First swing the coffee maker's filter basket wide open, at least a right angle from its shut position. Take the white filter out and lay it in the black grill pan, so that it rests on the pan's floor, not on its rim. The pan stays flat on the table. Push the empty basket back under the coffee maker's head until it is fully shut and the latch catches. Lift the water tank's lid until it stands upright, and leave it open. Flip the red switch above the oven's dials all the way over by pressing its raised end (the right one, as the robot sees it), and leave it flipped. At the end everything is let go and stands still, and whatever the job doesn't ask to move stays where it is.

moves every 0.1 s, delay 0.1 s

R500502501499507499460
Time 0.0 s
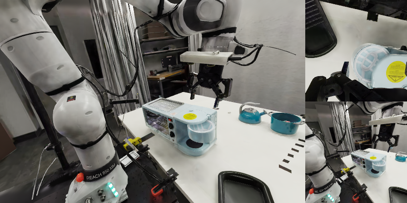C520 R540551358479598503435483574088e443446331

R500505503498514498460
R500507504497521497460
R499508505497524496467
R498508505497525495476
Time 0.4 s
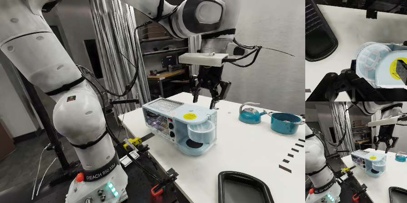C520 R540553358480598503444486582062e443446331

R497506504498526495486
R496505504498526495495
R495504504498526495500
R495504504498526495500
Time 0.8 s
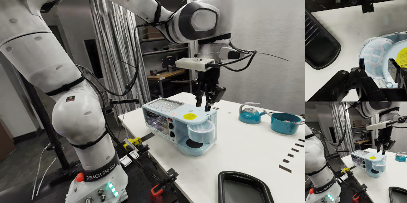C520 R541556360485599504468492594042e442446331

R495505504498527495500
R496505503498527495500
R496505503498527495500
R496505503498526495500
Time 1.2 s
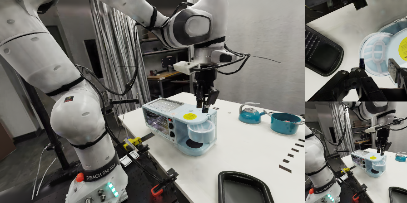C520 R540558361490599504493496600042e439446331

R496505503497526495500
R496505502497526495500
R496505501497526494500
R496505500496526494500
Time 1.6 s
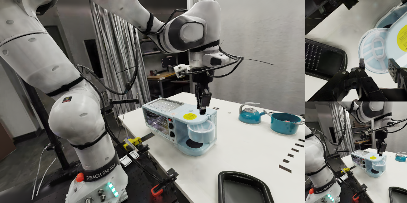C520 R540560363495600503518498598042e438446332

R496505499496526495500
R496503498497518496500
R497501496498511497500
R498499494498506497500
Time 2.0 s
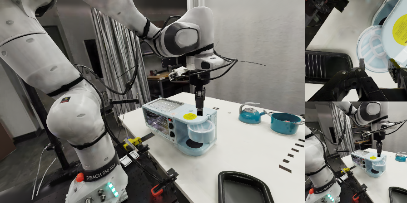C520 R539562365498600501536499593042e436446333

R499498494499504498500
R499497494499502498500
R499497495
R498498496
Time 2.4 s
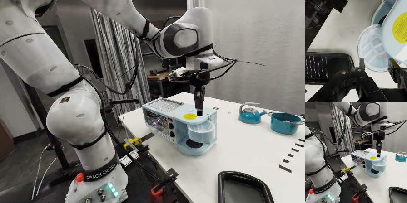C520 R540562364499600501539499592042e436446333

R498498497
R499499499
hold
hold
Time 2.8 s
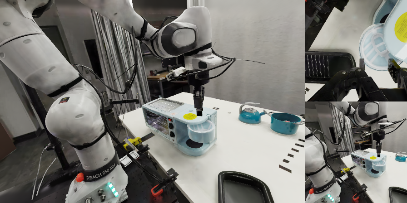C520 R539561363500600500539499592042e434446333

hold
hold
R503510502500508500487
R506518504500516500487
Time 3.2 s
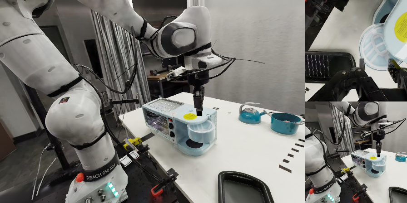C520 R539561363501600500541499591040e434446333

R508526506500522501490
R510531508500525502500
R511533509500526502500
R512534510501527502500
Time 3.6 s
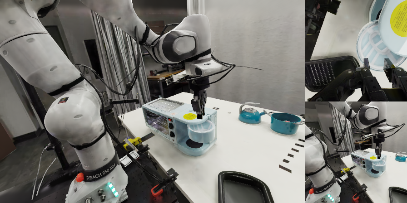C520 R540567364502600499558499581029e438446335

R511535509501523502500
R510536508502518502500
R514532505502512502500
R517527501502507502500
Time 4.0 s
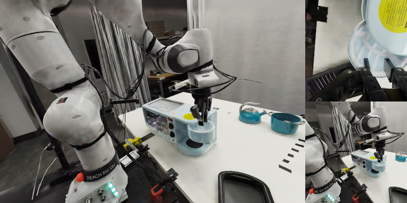C520 R543578366502600499575499566029e447446339

R524520499501500502500
R530513498501495502500
R527508499501494501500
R527508499501490501500
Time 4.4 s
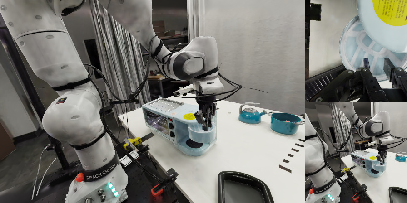C520 R548582365502600499575499567029e455447340

R524509499501488502500
R523509499501487502500
R519508500501489502500
R513510500501492502500
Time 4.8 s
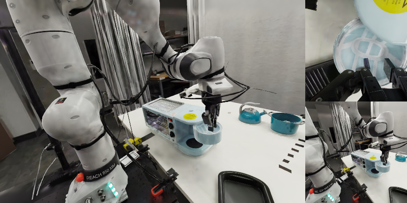C520 R553583364502600499567500574029e459448341

R508511501501494502500
R505513501501495502500
R503513501501495501500
R503513501501495501500
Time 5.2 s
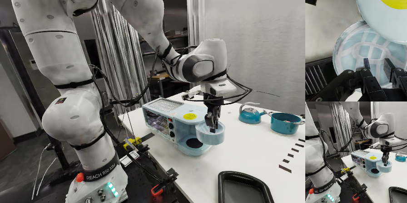C520 R554585364501600499564500577029e462448342

R502511500501495501500
R501509500501496501500
R501506500501497501500
R501505500
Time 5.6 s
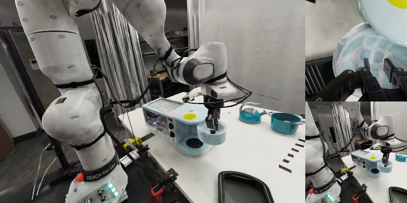C520 R554587364501600499562500578029e463449342

R502504500
R502504500501490501500
R502504500501483501500
R502503501501478501500
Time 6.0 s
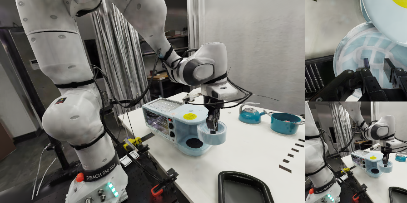C520 R554588364501600499556500583029e464449342

R502502502501475501500
R502501502501474501500
R502501502501474501500
R502501502501474501500
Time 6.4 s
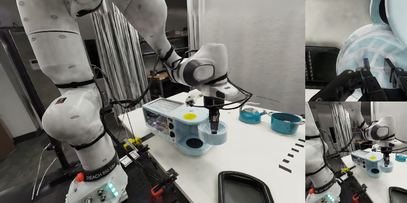C520 R554588364501600499532500595029e464449342

R502501502501473501500
R502500502501473501500
R502500502501473501500
R502500502501473501500
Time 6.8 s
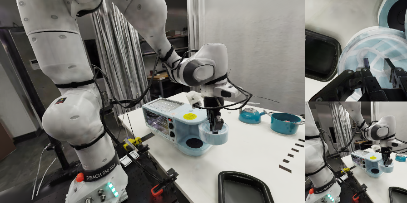C520 R554588364501600500505500600029e464449342

R502500501501473501500
R502501501501481501500
R501501501501489501500
R501501501500495501500
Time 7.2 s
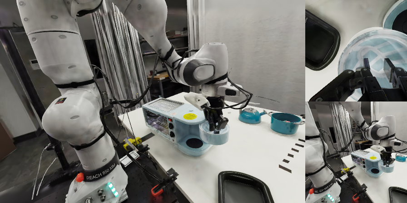C520 R554588364501600500483500599029e464449342

hold
hold
hold
hold
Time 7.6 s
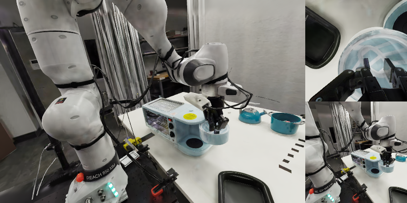C520 R554588364501600500482500598029e464449342

hold
hold
hold
hold
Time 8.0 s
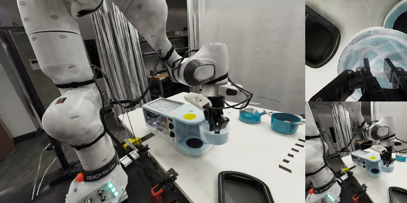C520 R554588364501600500481500598029e464449343

hold
R498501500
R498501500
R498501500
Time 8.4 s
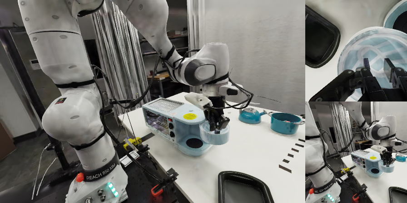C520 R554588365500600500482500598029e465449343

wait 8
R499501500500508500500
R499501501500515500500
R499501501500521500500
R500501501500525500500
R500501501500526500500
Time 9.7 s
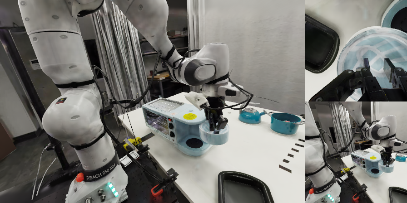C520 R554588365500600500497500600029e465449343

R501501501500527500500
R501502501500523499500
R502502502500518499500
R502501503500512498500
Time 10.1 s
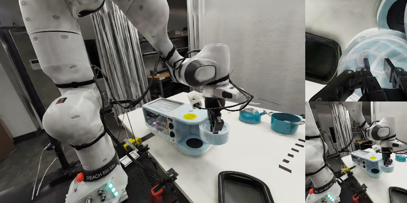C520 R554589364499600500518500598029e465449343

R503500503500508498500
R503499503500497498500
R503499503500487498500
R503499503500479498500
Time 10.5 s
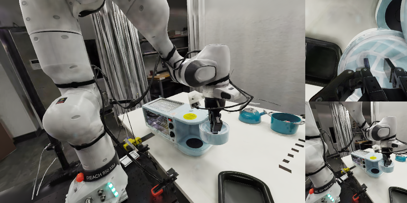C520 R554589364498600500518500598029e466450343

R503499503500474498500
R503500502500473498500
R503500502500472498500
R503500502500480498500
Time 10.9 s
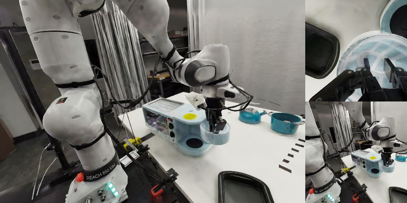C520 R554589364499600500492500600029e466450343

R502500502500488498500
R502500502500494499500
R501500502500497499500
R501500502
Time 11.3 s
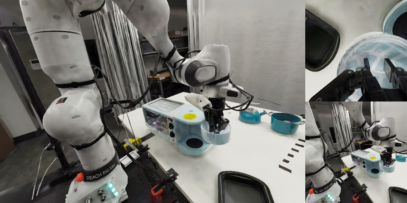C520 R554589364499600500483500599029e466450343

R501500502
R501500502
R501500502
R501500502
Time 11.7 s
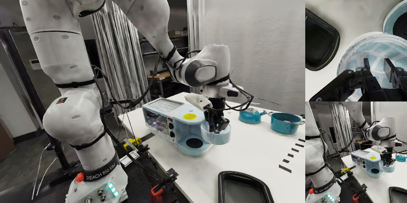C520 R554589364499600500482500598029e466450343

R501500502
R501500502
R501500502
R502488501500499499513
R503477501500499499513
R502465495500505499512
R498459488500510500500
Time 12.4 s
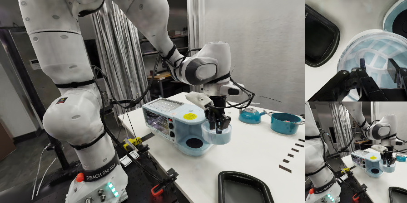C520 R555586365500600500481500598042e464449342

R499463473500514500500
R500469460500515500500
R500487460500513500500
R499503466499510500500
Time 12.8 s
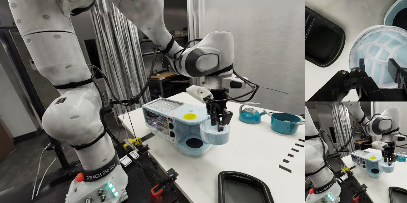C520 R556580358500600501492499600042e460448340

R497518479499507500500
R497529487499505500500
R499526491499504499500
R502515490500504499500
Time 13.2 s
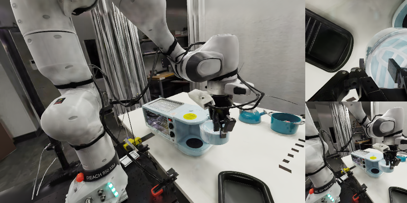C520 R554587354499600500494500600042e462448340

R505503489500504498500
R505495489500504498500
R505492490500503498500
R505492491500503498500
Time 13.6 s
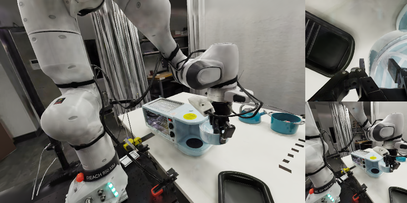C520 R554589354498600500495500600042e465449341

R505492492500503498500
R505492492500503498500
R505492492500503498500
R504491488500503498500
R503490485
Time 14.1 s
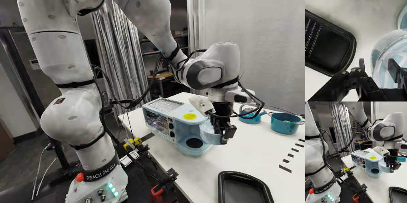C520 R555589353499600500496500600042e465449340

R502489483
R500489482
R498488485
R497488486
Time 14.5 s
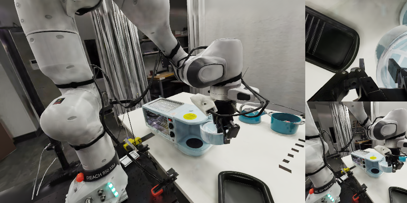C520 R556586350501600500499500600043e463449339

R495487488500499502495
R495486490500498502495
R495486492499498502495
R496486492
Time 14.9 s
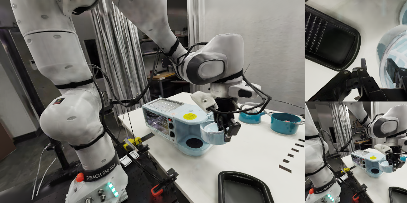C520 R556583349501600501499499600038e461448339

R497489493
R497491493
R498493493
R498495493
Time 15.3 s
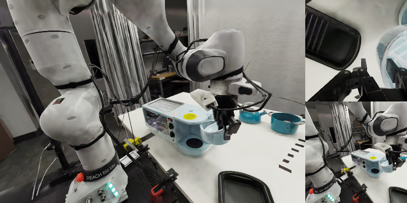C520 R556581349501600501499499600037e459448338

R498495493
R498495494
R499495494
R501496494
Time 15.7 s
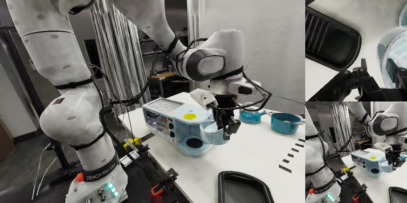C520 R555581349500600501498499600037e459448338

R501496494
R501496494
R501494497500500500492
R501493500500500500492
R501493501500500500486
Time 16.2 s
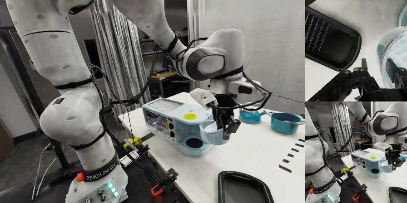C520 R555581349500600500497500600029e458447338

R501495500500501500493
R500497502500501500473
R500499502500501500479
R499500504499501501481
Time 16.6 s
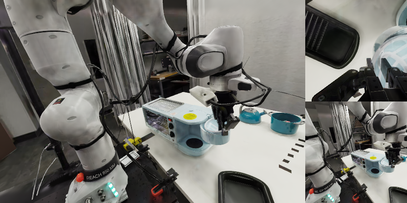C520 R556578351501600501495499600013e457447338

R498502501499502501487
R498497501499503501490
R499492503499503501490
R499492503499502501490
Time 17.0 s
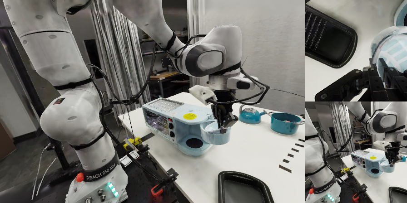C520 R555578352500600501496499600011e457447338

R499493503
R499496503
R499499503
R499500503
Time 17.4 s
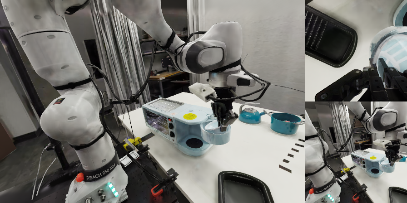C520 R555576352500600500496500600011e456447338

R499501503
R499501503
R499501503
R499501502
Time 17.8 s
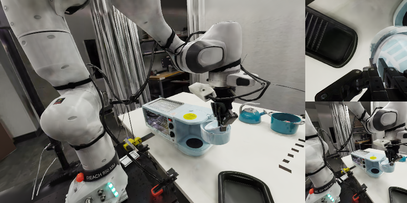C520 R555576352500600500497500600011e456447338

R500501502
R500501502
R500501502
R500500502
R500500502
R500500502
hold
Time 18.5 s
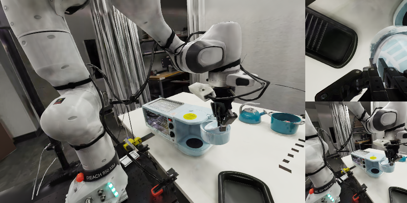C520 R555576352500600500497500600011e456447338

hold
hold
hold
hold
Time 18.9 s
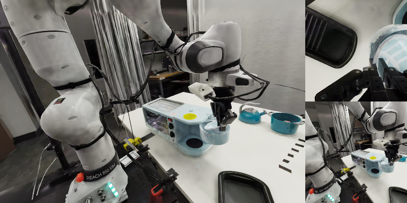C520 R555576352500600500497500600011e455447338

hold
R501485500
R501469499
R502458491501500500490
R502454483502500499490
R501466468503500500490
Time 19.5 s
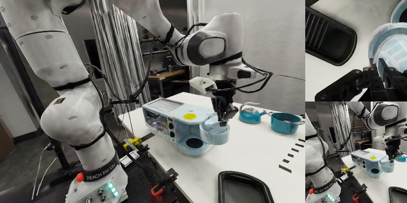C520 R556567351499600500498500600011e453446337

R499481457504500500490
R499493450505499501490
R499500462505499501490
R499505464506498501490
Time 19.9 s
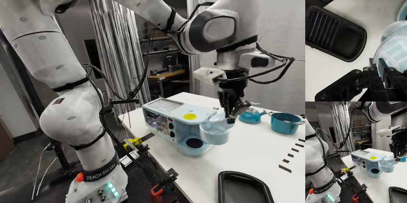C520 R556562338498600503500497600011e449446335

R501508465506498501490
R502510462507498502490
R503521462507499502490
R504530465508499502490
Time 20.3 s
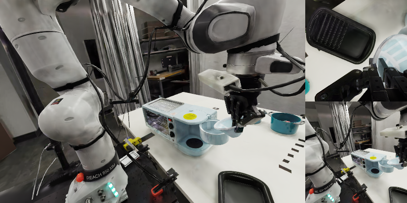C520 R555564328497600508500492600011e451446333

R505535471507499502490
R507542476506499501490
R509547480506499500490
R509551482506499500490
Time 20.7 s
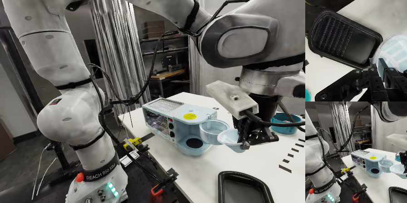C520 R555574321493599515501485599011e459448333

R509541484504499500490
R509542483504499500490
R510543482504499499490
R509546481505499499490
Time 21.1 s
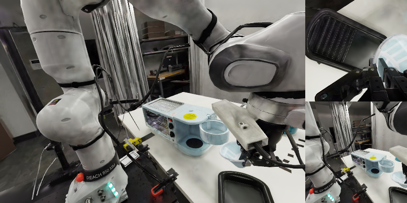C520 R555585319491598520501480598011e469451333

R508540481504499499490
R507538482503499499490
R508533484503500498490
R508529486502500498490
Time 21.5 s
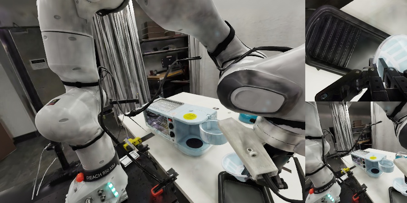C520 R555596315489596524502476597011e478455333

R507526487502500498490
R507523488
R507520490
R506518491502499497490
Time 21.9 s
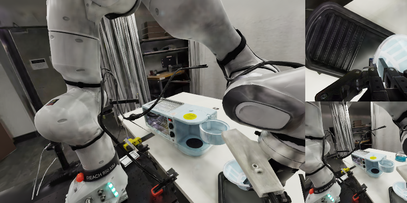C520 R556601313488596525502475597011e483458332

R505516491502499497490
R505516491
R505516490
R505514492501500498490
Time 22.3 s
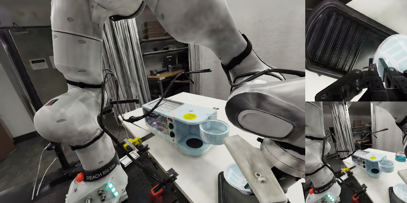C520 R556604313488596527502473596011e486459332

R505511493
R505508494
R504507494
R503506495
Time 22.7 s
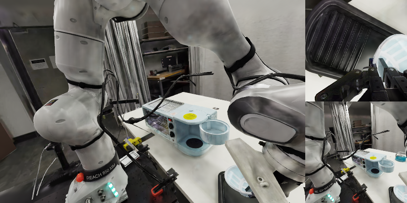C520 R557606312488595527502473596011e488460332

R502505494
R501504496
R501502498
hold
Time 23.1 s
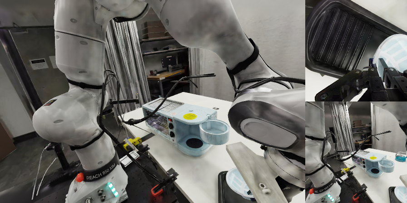C520 R557607311489596528501472596011e488461331

hold
hold
hold
hold
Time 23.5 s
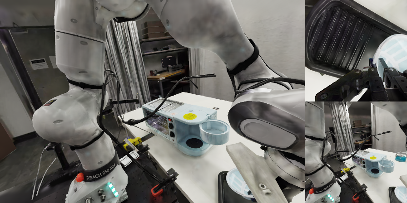C520 R557607311490596528501472596011e489462330

hold
R499511500504500504490
R498522499509500508490
R497533498513500512490
R498540496515500515490
R500536496511500511490
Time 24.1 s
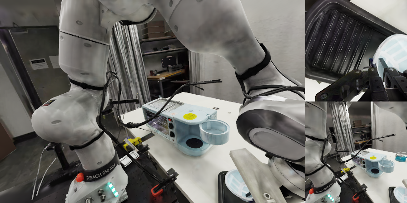C520 R556613311482592536504464593011e495466328

R503529498507499507490
R503517501504499504490
R502506504503499503490
R501500504502500502520
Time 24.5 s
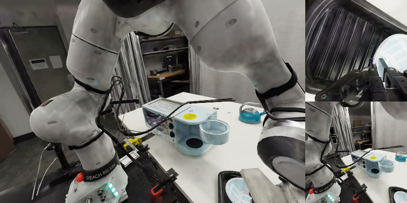C520 R556621310478589540506460591011e502474325

R499500503502500502520
R498500503502500502520
R498499502501500502511
R499499501
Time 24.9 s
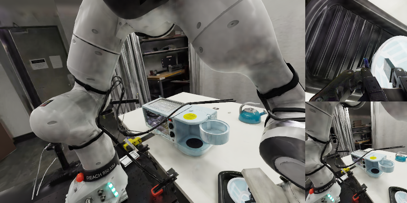C520 R556621310477588541506459591030e502474325

hold
hold
hold
hold
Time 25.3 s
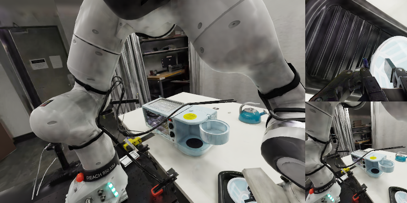C520 R556620311476588542506459591031e502475325

hold
hold
hold
hold
hold
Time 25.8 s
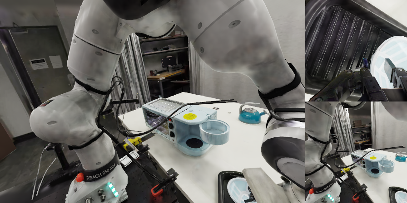C520 R556620310476588542507459591031e502475325

R502489494
R505478489
R507468485
R508460482
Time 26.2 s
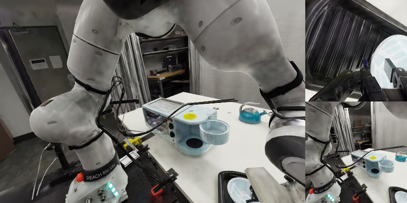C520 R558618308475588541507459591031e502474325

R505467487
R502478493
R499489499
R497495501
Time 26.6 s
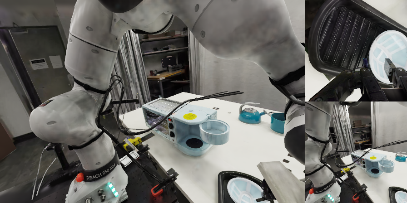C520 R560610305476588541507459591031e500472324

R496497502
R497497502
R497497502
R497497502
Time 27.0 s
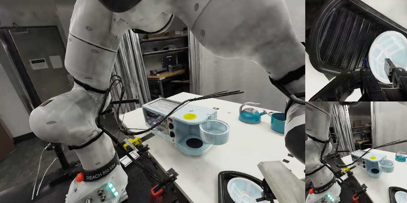C520 R560610305476588541507459591031e500472324

R498497502
R498497502
R498498502
R498499502
hold
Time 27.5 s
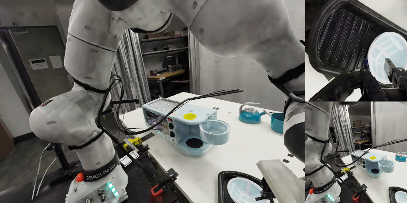C520 R559609305476588541507459591031e499471324

hold
hold
R501501498
R501501498
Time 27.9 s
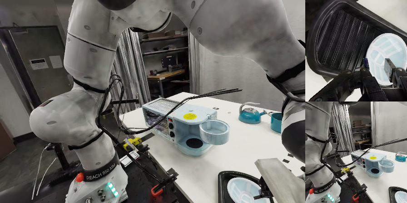C520 R559609305476588541507459591031e499471325

R501501498
R501501498
R501501498
R501501498
R502501498
R502501499
R501501499
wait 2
R503495512499506505470
R506488524498512509470
R508482535497517514472
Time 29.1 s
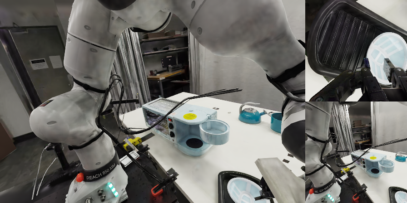C520 R559609307475588541512461591019e499470326

R509476541497519516482
R509473542497521517492
R508473540497521517500
R508473539498522517500
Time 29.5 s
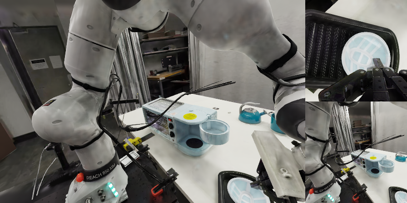C520 R562603319470586542536470588000e498469330

R508474539498522517500
R509474540498523517500
R509474541498523517500
R510474542498523517500
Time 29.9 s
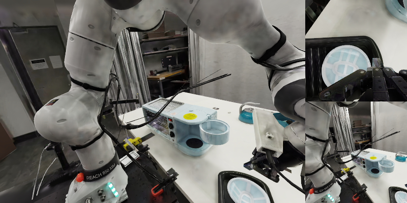C520 R564597331466583544558482579000e497468334

R510473543499523517500
R506475542499521516500
R501477541499519515500
R490484538500514511500
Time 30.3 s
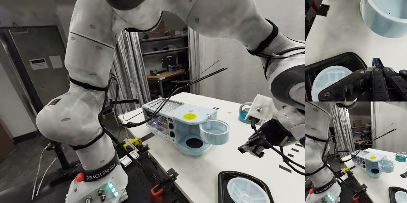C520 R566591342463580548575496566000e496467337

R480488536502509507500
R468492535503506504500
R460494534503504502500
R469495525502504500500
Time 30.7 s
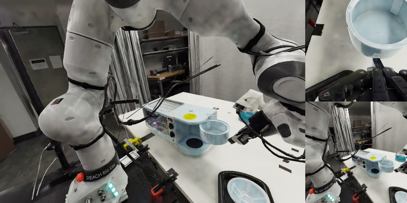C520 R560590350461578549579501561000e493464340

R466493532503503500500
R466494538503502500500
R473495532503502500500
R476495532503502500500
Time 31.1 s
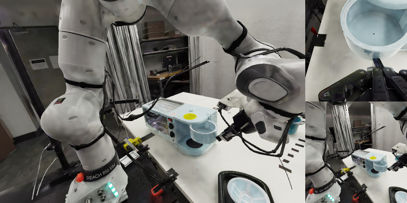C520 R552589357460577549579501561000e488460341

R480495530502503499500
R482495528502503499500
R486495522502503499500
R488494521502503499500
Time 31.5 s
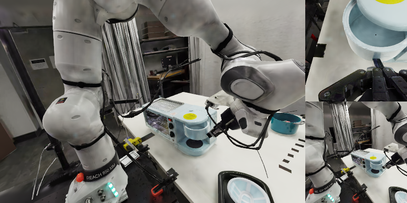C520 R546589363460577549579501561000e484458342

R490495519502503499500
R491495519503503499500
R493495518503503500500
R494495517502503500500
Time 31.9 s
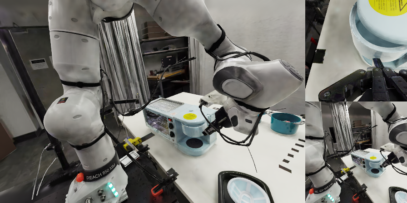C520 R543589367461577550579501561000e481456343

R494496516502502500500
R494496516502502499500
R494496516502502499500
R496496514502503499500
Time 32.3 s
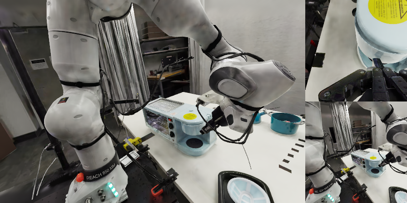C520 R542589370461578549579501561000e480456343

R497495511502503500500
R498495510502503500500
R499495508502502500500
R500495508502502500500
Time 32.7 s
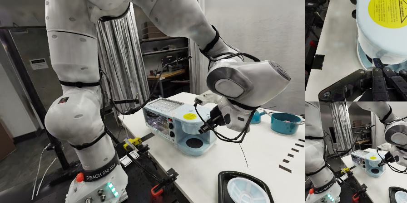C520 R541589370461578549579501561000e479455343

R500496508502502500500
R500496508502502500500
R499496508503502500500
R499496508
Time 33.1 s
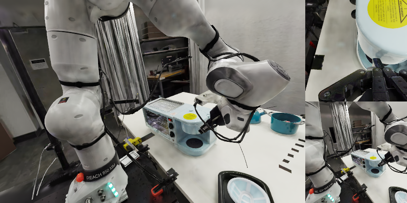C520 R541589370462578550580501560000e479455343

R499496508
R499496508
R499496508
R499496508
R510495500
R521494491
R534492494
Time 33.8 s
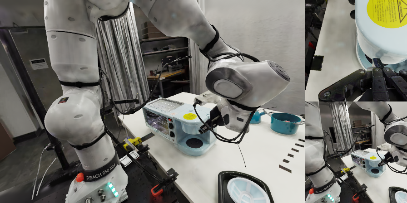C520 R542588371463578551581500559000e479455343

R543491495
R545494502
R541498507
R535502510500498503500
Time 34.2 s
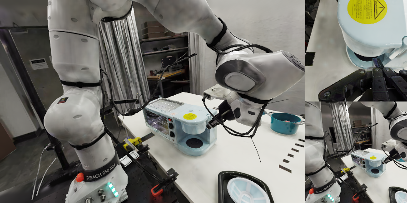C520 R553584372465578552581497558000e482457343

R527504508500498503500
R522505508500498503500
R518504508500499503500
R515504507500499503500
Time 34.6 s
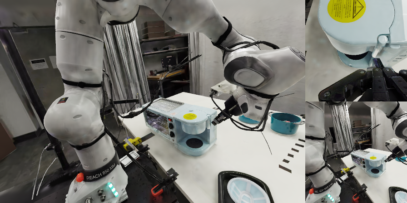C520 R559583376465578552581498559000e486459345

R513504506500499503500
R511504505500499503500
R511504505501499503500
R510504505501498503500
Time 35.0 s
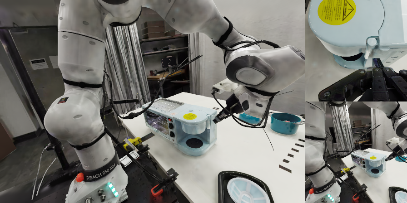C520 R561583378465578552581498558000e487460346

R510504504500498503500
R508505502500498503500
R507505500
R505506498
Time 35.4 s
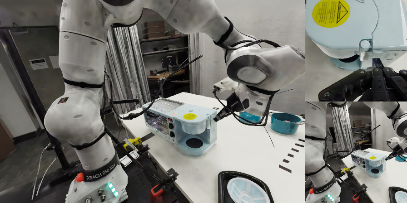C520 R562582380464577552581498559000e488461346

R505506497
R504506497
R504506497
R504505496
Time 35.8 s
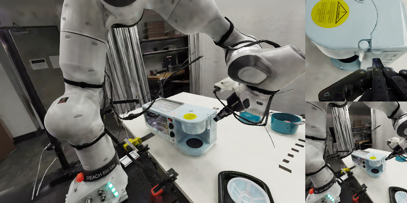C520 R562583381463577552581499559000e489462346

R504504496
R503502496
R501500497
R499499498
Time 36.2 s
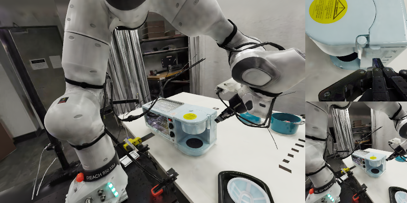C520 R564584380461576552580500559000e491463347

R498498498
R498498499
R498498499
R498499499
R498499499
R498499499
R498499499
R498498500
R498498500
R498499500
R498500500
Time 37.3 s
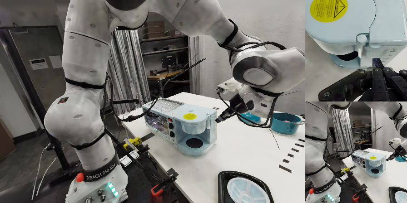C520 R564584379461576552580500560000e491463347

R498500500
R498501500
R498501500
hold
hold
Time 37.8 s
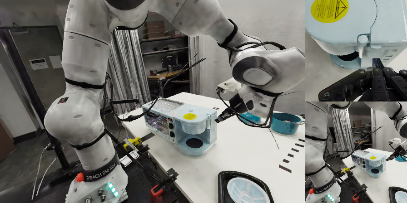C520 R563584379461576552580501560000e491463347

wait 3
R499500505
R496501509
R494501513
R493501515
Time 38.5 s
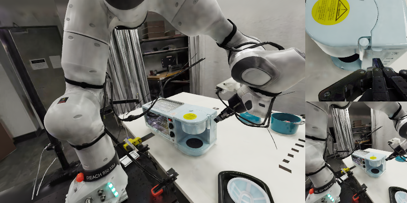C520 R562584381460576552580500561000e490463347

R496500512
R499499508
R498493508
R498488508
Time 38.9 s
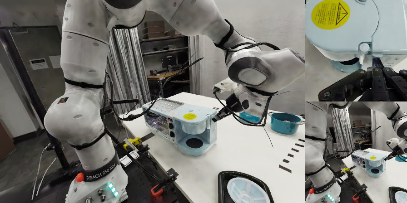C520 R561583382461576552579500561000e489462347

R498483508
R498480509
R498477510
R499476512
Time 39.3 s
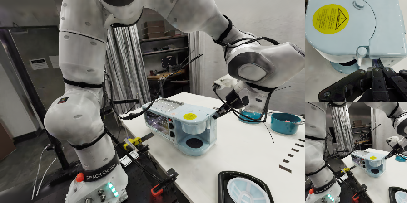C520 R562578383462576552580498560000e487460346

R503478513
R507480515
R511484518
R515489521499500503500
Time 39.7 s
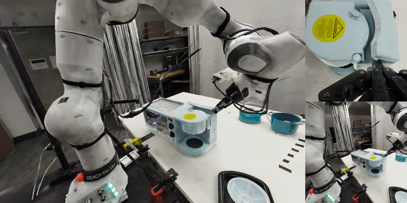C520 R564572385464577553580497560000e485459346

R517493523499500503500
R519498523499500504500
R515502521499500504500
R511504516499500504500
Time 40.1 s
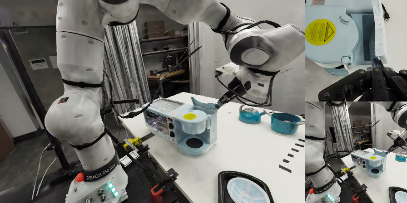C520 R568569388465577552580496560000e486460347

R508505512499500504500
R507501506499500504500
R509498502499500504500
R511494498499500504500
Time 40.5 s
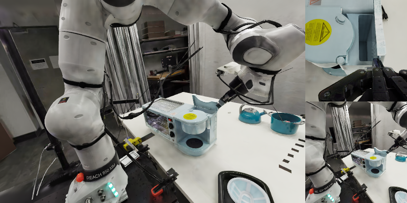C520 R569569389464577552580497560000e487461347

R513492494499501503500
R512495494499501503500
R510499495498501503500
R508503498498501503500
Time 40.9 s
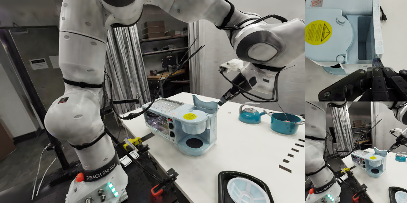C520 R571566387463577553580497560000e488461347

R507504500498501503500
R507505501498501503500
R507504501498501503500
R507504501
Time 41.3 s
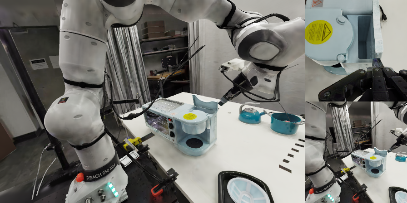C520 R571566387463577553580498560000e488461347

R505503501
R503502501
hold
hold
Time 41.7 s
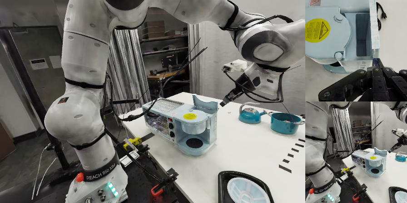C520 R573568387462576552580500559000e491463347

R499499500
R498499500
R498499499
R498499499
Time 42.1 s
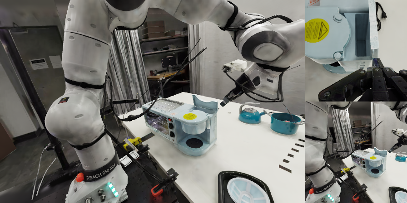C520 R573567387462577552580500559000e491463348

R498499500
R498499500
R498499500
R498499500
R498499500
R498499500
R498499500
R498499500
R498499500
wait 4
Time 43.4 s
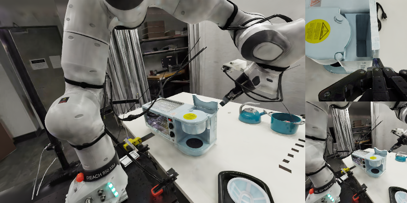C520 R572567387462577552580500559000e490463347

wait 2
R489500491
R477500482
R473499479
R470498480501496497500
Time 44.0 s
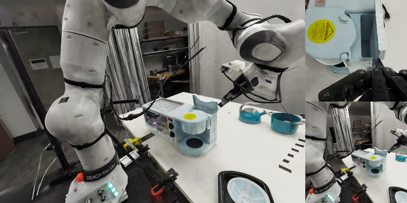C520 R568567384460576551580502560000e488461347

R470498483501493494500
R469499491501487491500
R469500496500482488500
R471500502500479486500
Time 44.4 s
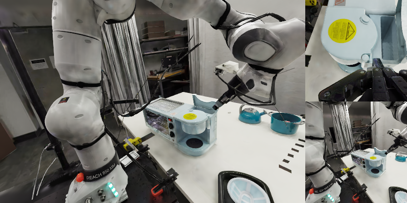C520 R560567380459577548575498567000e482457345

R473501506500478486500
R474501507500478486500
R475501506500478486500
R476501504501478486500
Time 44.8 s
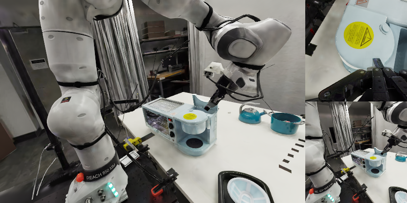C520 R550567381458583537555490583000e473453344

R477500504501478486500
R477500504501478486500
R477500504501478486500
R477500504501478486500
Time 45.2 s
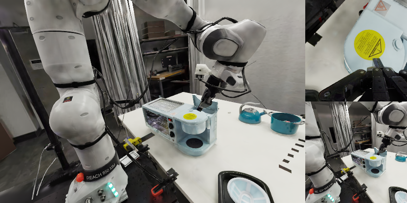C520 R542567382461587528533485593000e466450343

R477500504501478486500
R477499504501477486500
R478499504501477486500
R478499505501477486500
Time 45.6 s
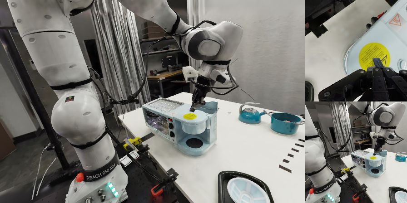C520 R535568383464591521512482598000e458448341

R478499505501478486500
R478499505501478487500
R478498505501478487500
R478498505501477486500
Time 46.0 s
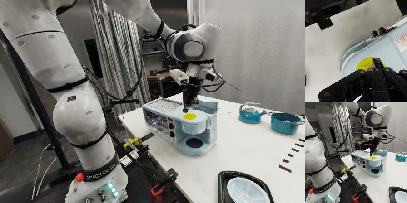C520 R527568385472595513484482597000e448446338

R479497505501477486500
R479497505501477486500
R479497505502477486500
R479497505502477486500
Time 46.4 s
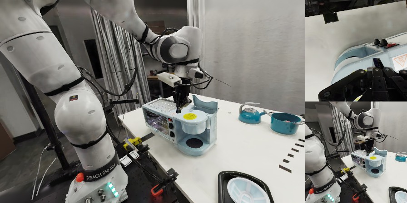C520 R519569386480598507460486591000e439446334

R479497505502477486500
R479496505502477486500
R479496506502477486500
R479496507502477486500
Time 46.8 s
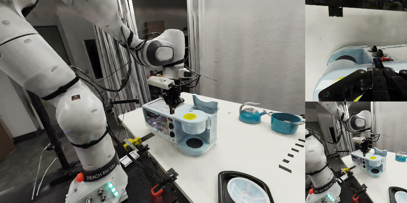C520 R512569388490599504439491579000e430447328

R478497507502476486500
R482502507502479488500
R487507506502482489500
R495515506502488492500
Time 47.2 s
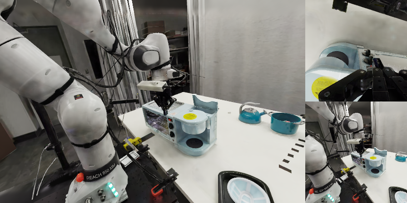C520 R505571389500600503423498564000e422449323

R502520506502493494500
R506520506501496497500
R508519506501497498500
R510516507
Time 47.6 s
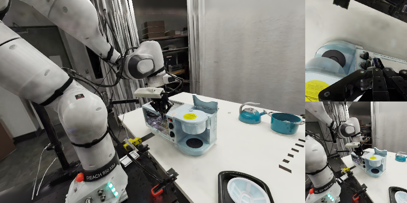C520 R503577389504600504420501560000e422449323

R510514508
R510512508
R509510508
R509510507
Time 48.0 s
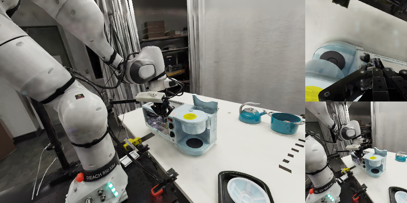C520 R504581389504600505420501560000e426448326

R509509507
R509508507
R508506507
R508503507
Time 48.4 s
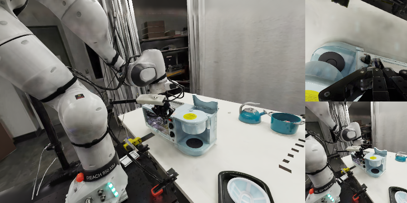C520 R504583390504600504420501560000e429447328

R508501506
R508499506
R508499506
R508499507
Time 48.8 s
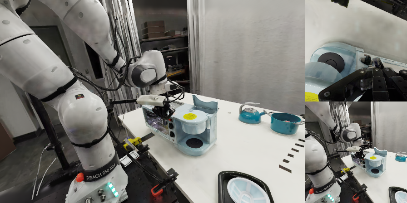C520 R504584390504600505420501560000e430447329

R507499506
R506499505
R504499504
R503499502
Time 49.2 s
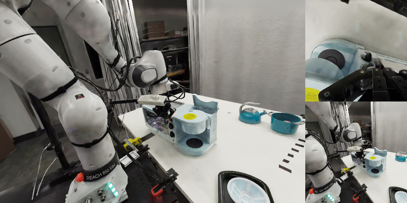C520 R506584391505600505419501559000e431447329

hold
hold
hold
hold
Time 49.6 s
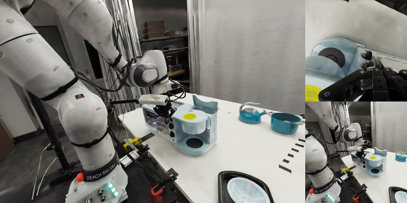C520 R507584391505600505419501559000e432446330

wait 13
R501500502
R504500504
R507500506
R509500507
R509501508
R510502508
R511504509
R511504508
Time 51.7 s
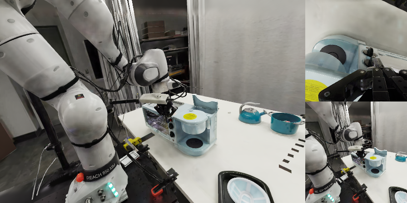C520 R508583393506600506419501559000e432446331

R509504507
R508503507
R508502508
R507502508
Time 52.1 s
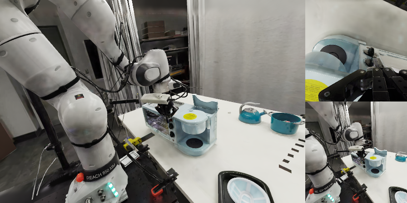C520 R509583393505600505419501559000e434446332

R507501508
R506501507
R505500507
R505498507
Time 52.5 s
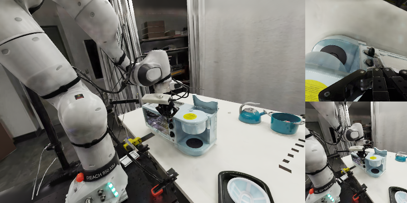C520 R509584393503600504419500559000e435446333

R505497506
R505497506
R505497506
R498496501
R490496495
R487486493
R483477490
R486461493500503499540
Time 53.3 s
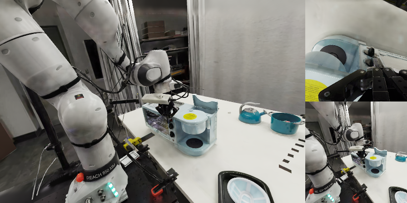C520 R509583393504600504419501559000e434446332

R490450495499506501540
R498445501498513503540
R506445506496520505540
R506463504496517504540
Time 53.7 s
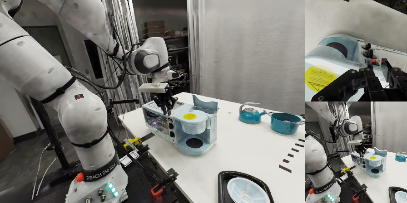C520 R509568394503600503424500565030e425448326

R502481501497511503540
R497496497498507502540
R494504495498505502540
R494505494498504502531
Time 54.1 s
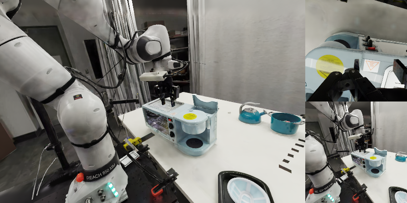C520 R511562395502600502429500570067e424448326

R494504495498504502522
R495502496499503501513
R497501497
R498500498
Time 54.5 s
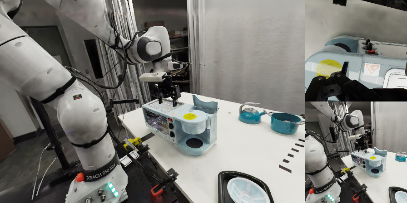C520 R510563395500600500431500572089e424448327

R498500498
R498500498
R498500499
hold
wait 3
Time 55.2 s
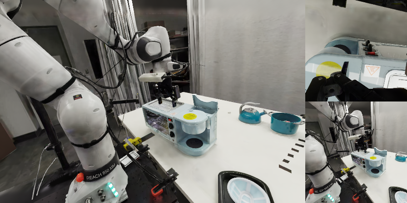C520 R510563394500600500431500573089e424448327

hold
hold
hold
hold
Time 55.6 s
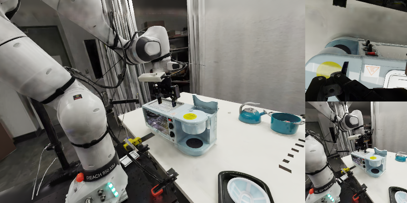C520 R509563394500600500431500572089e423448326

hold
hold
hold
hold
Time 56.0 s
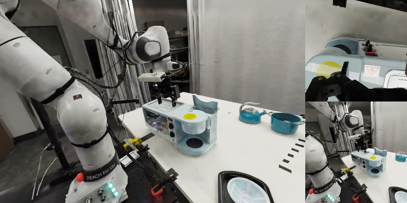C520 R509563394500600500431500573089e423448326

hold
hold
hold
hold
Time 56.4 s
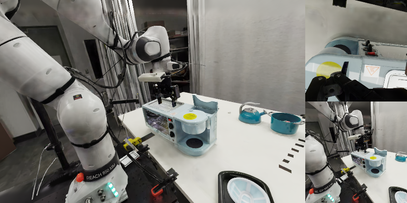C520 R509563394500600500431500573089e423448326

hold
hold
hold
hold
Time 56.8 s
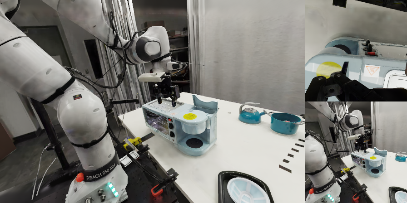C520 R509563394500600500431500573089e423448326

done
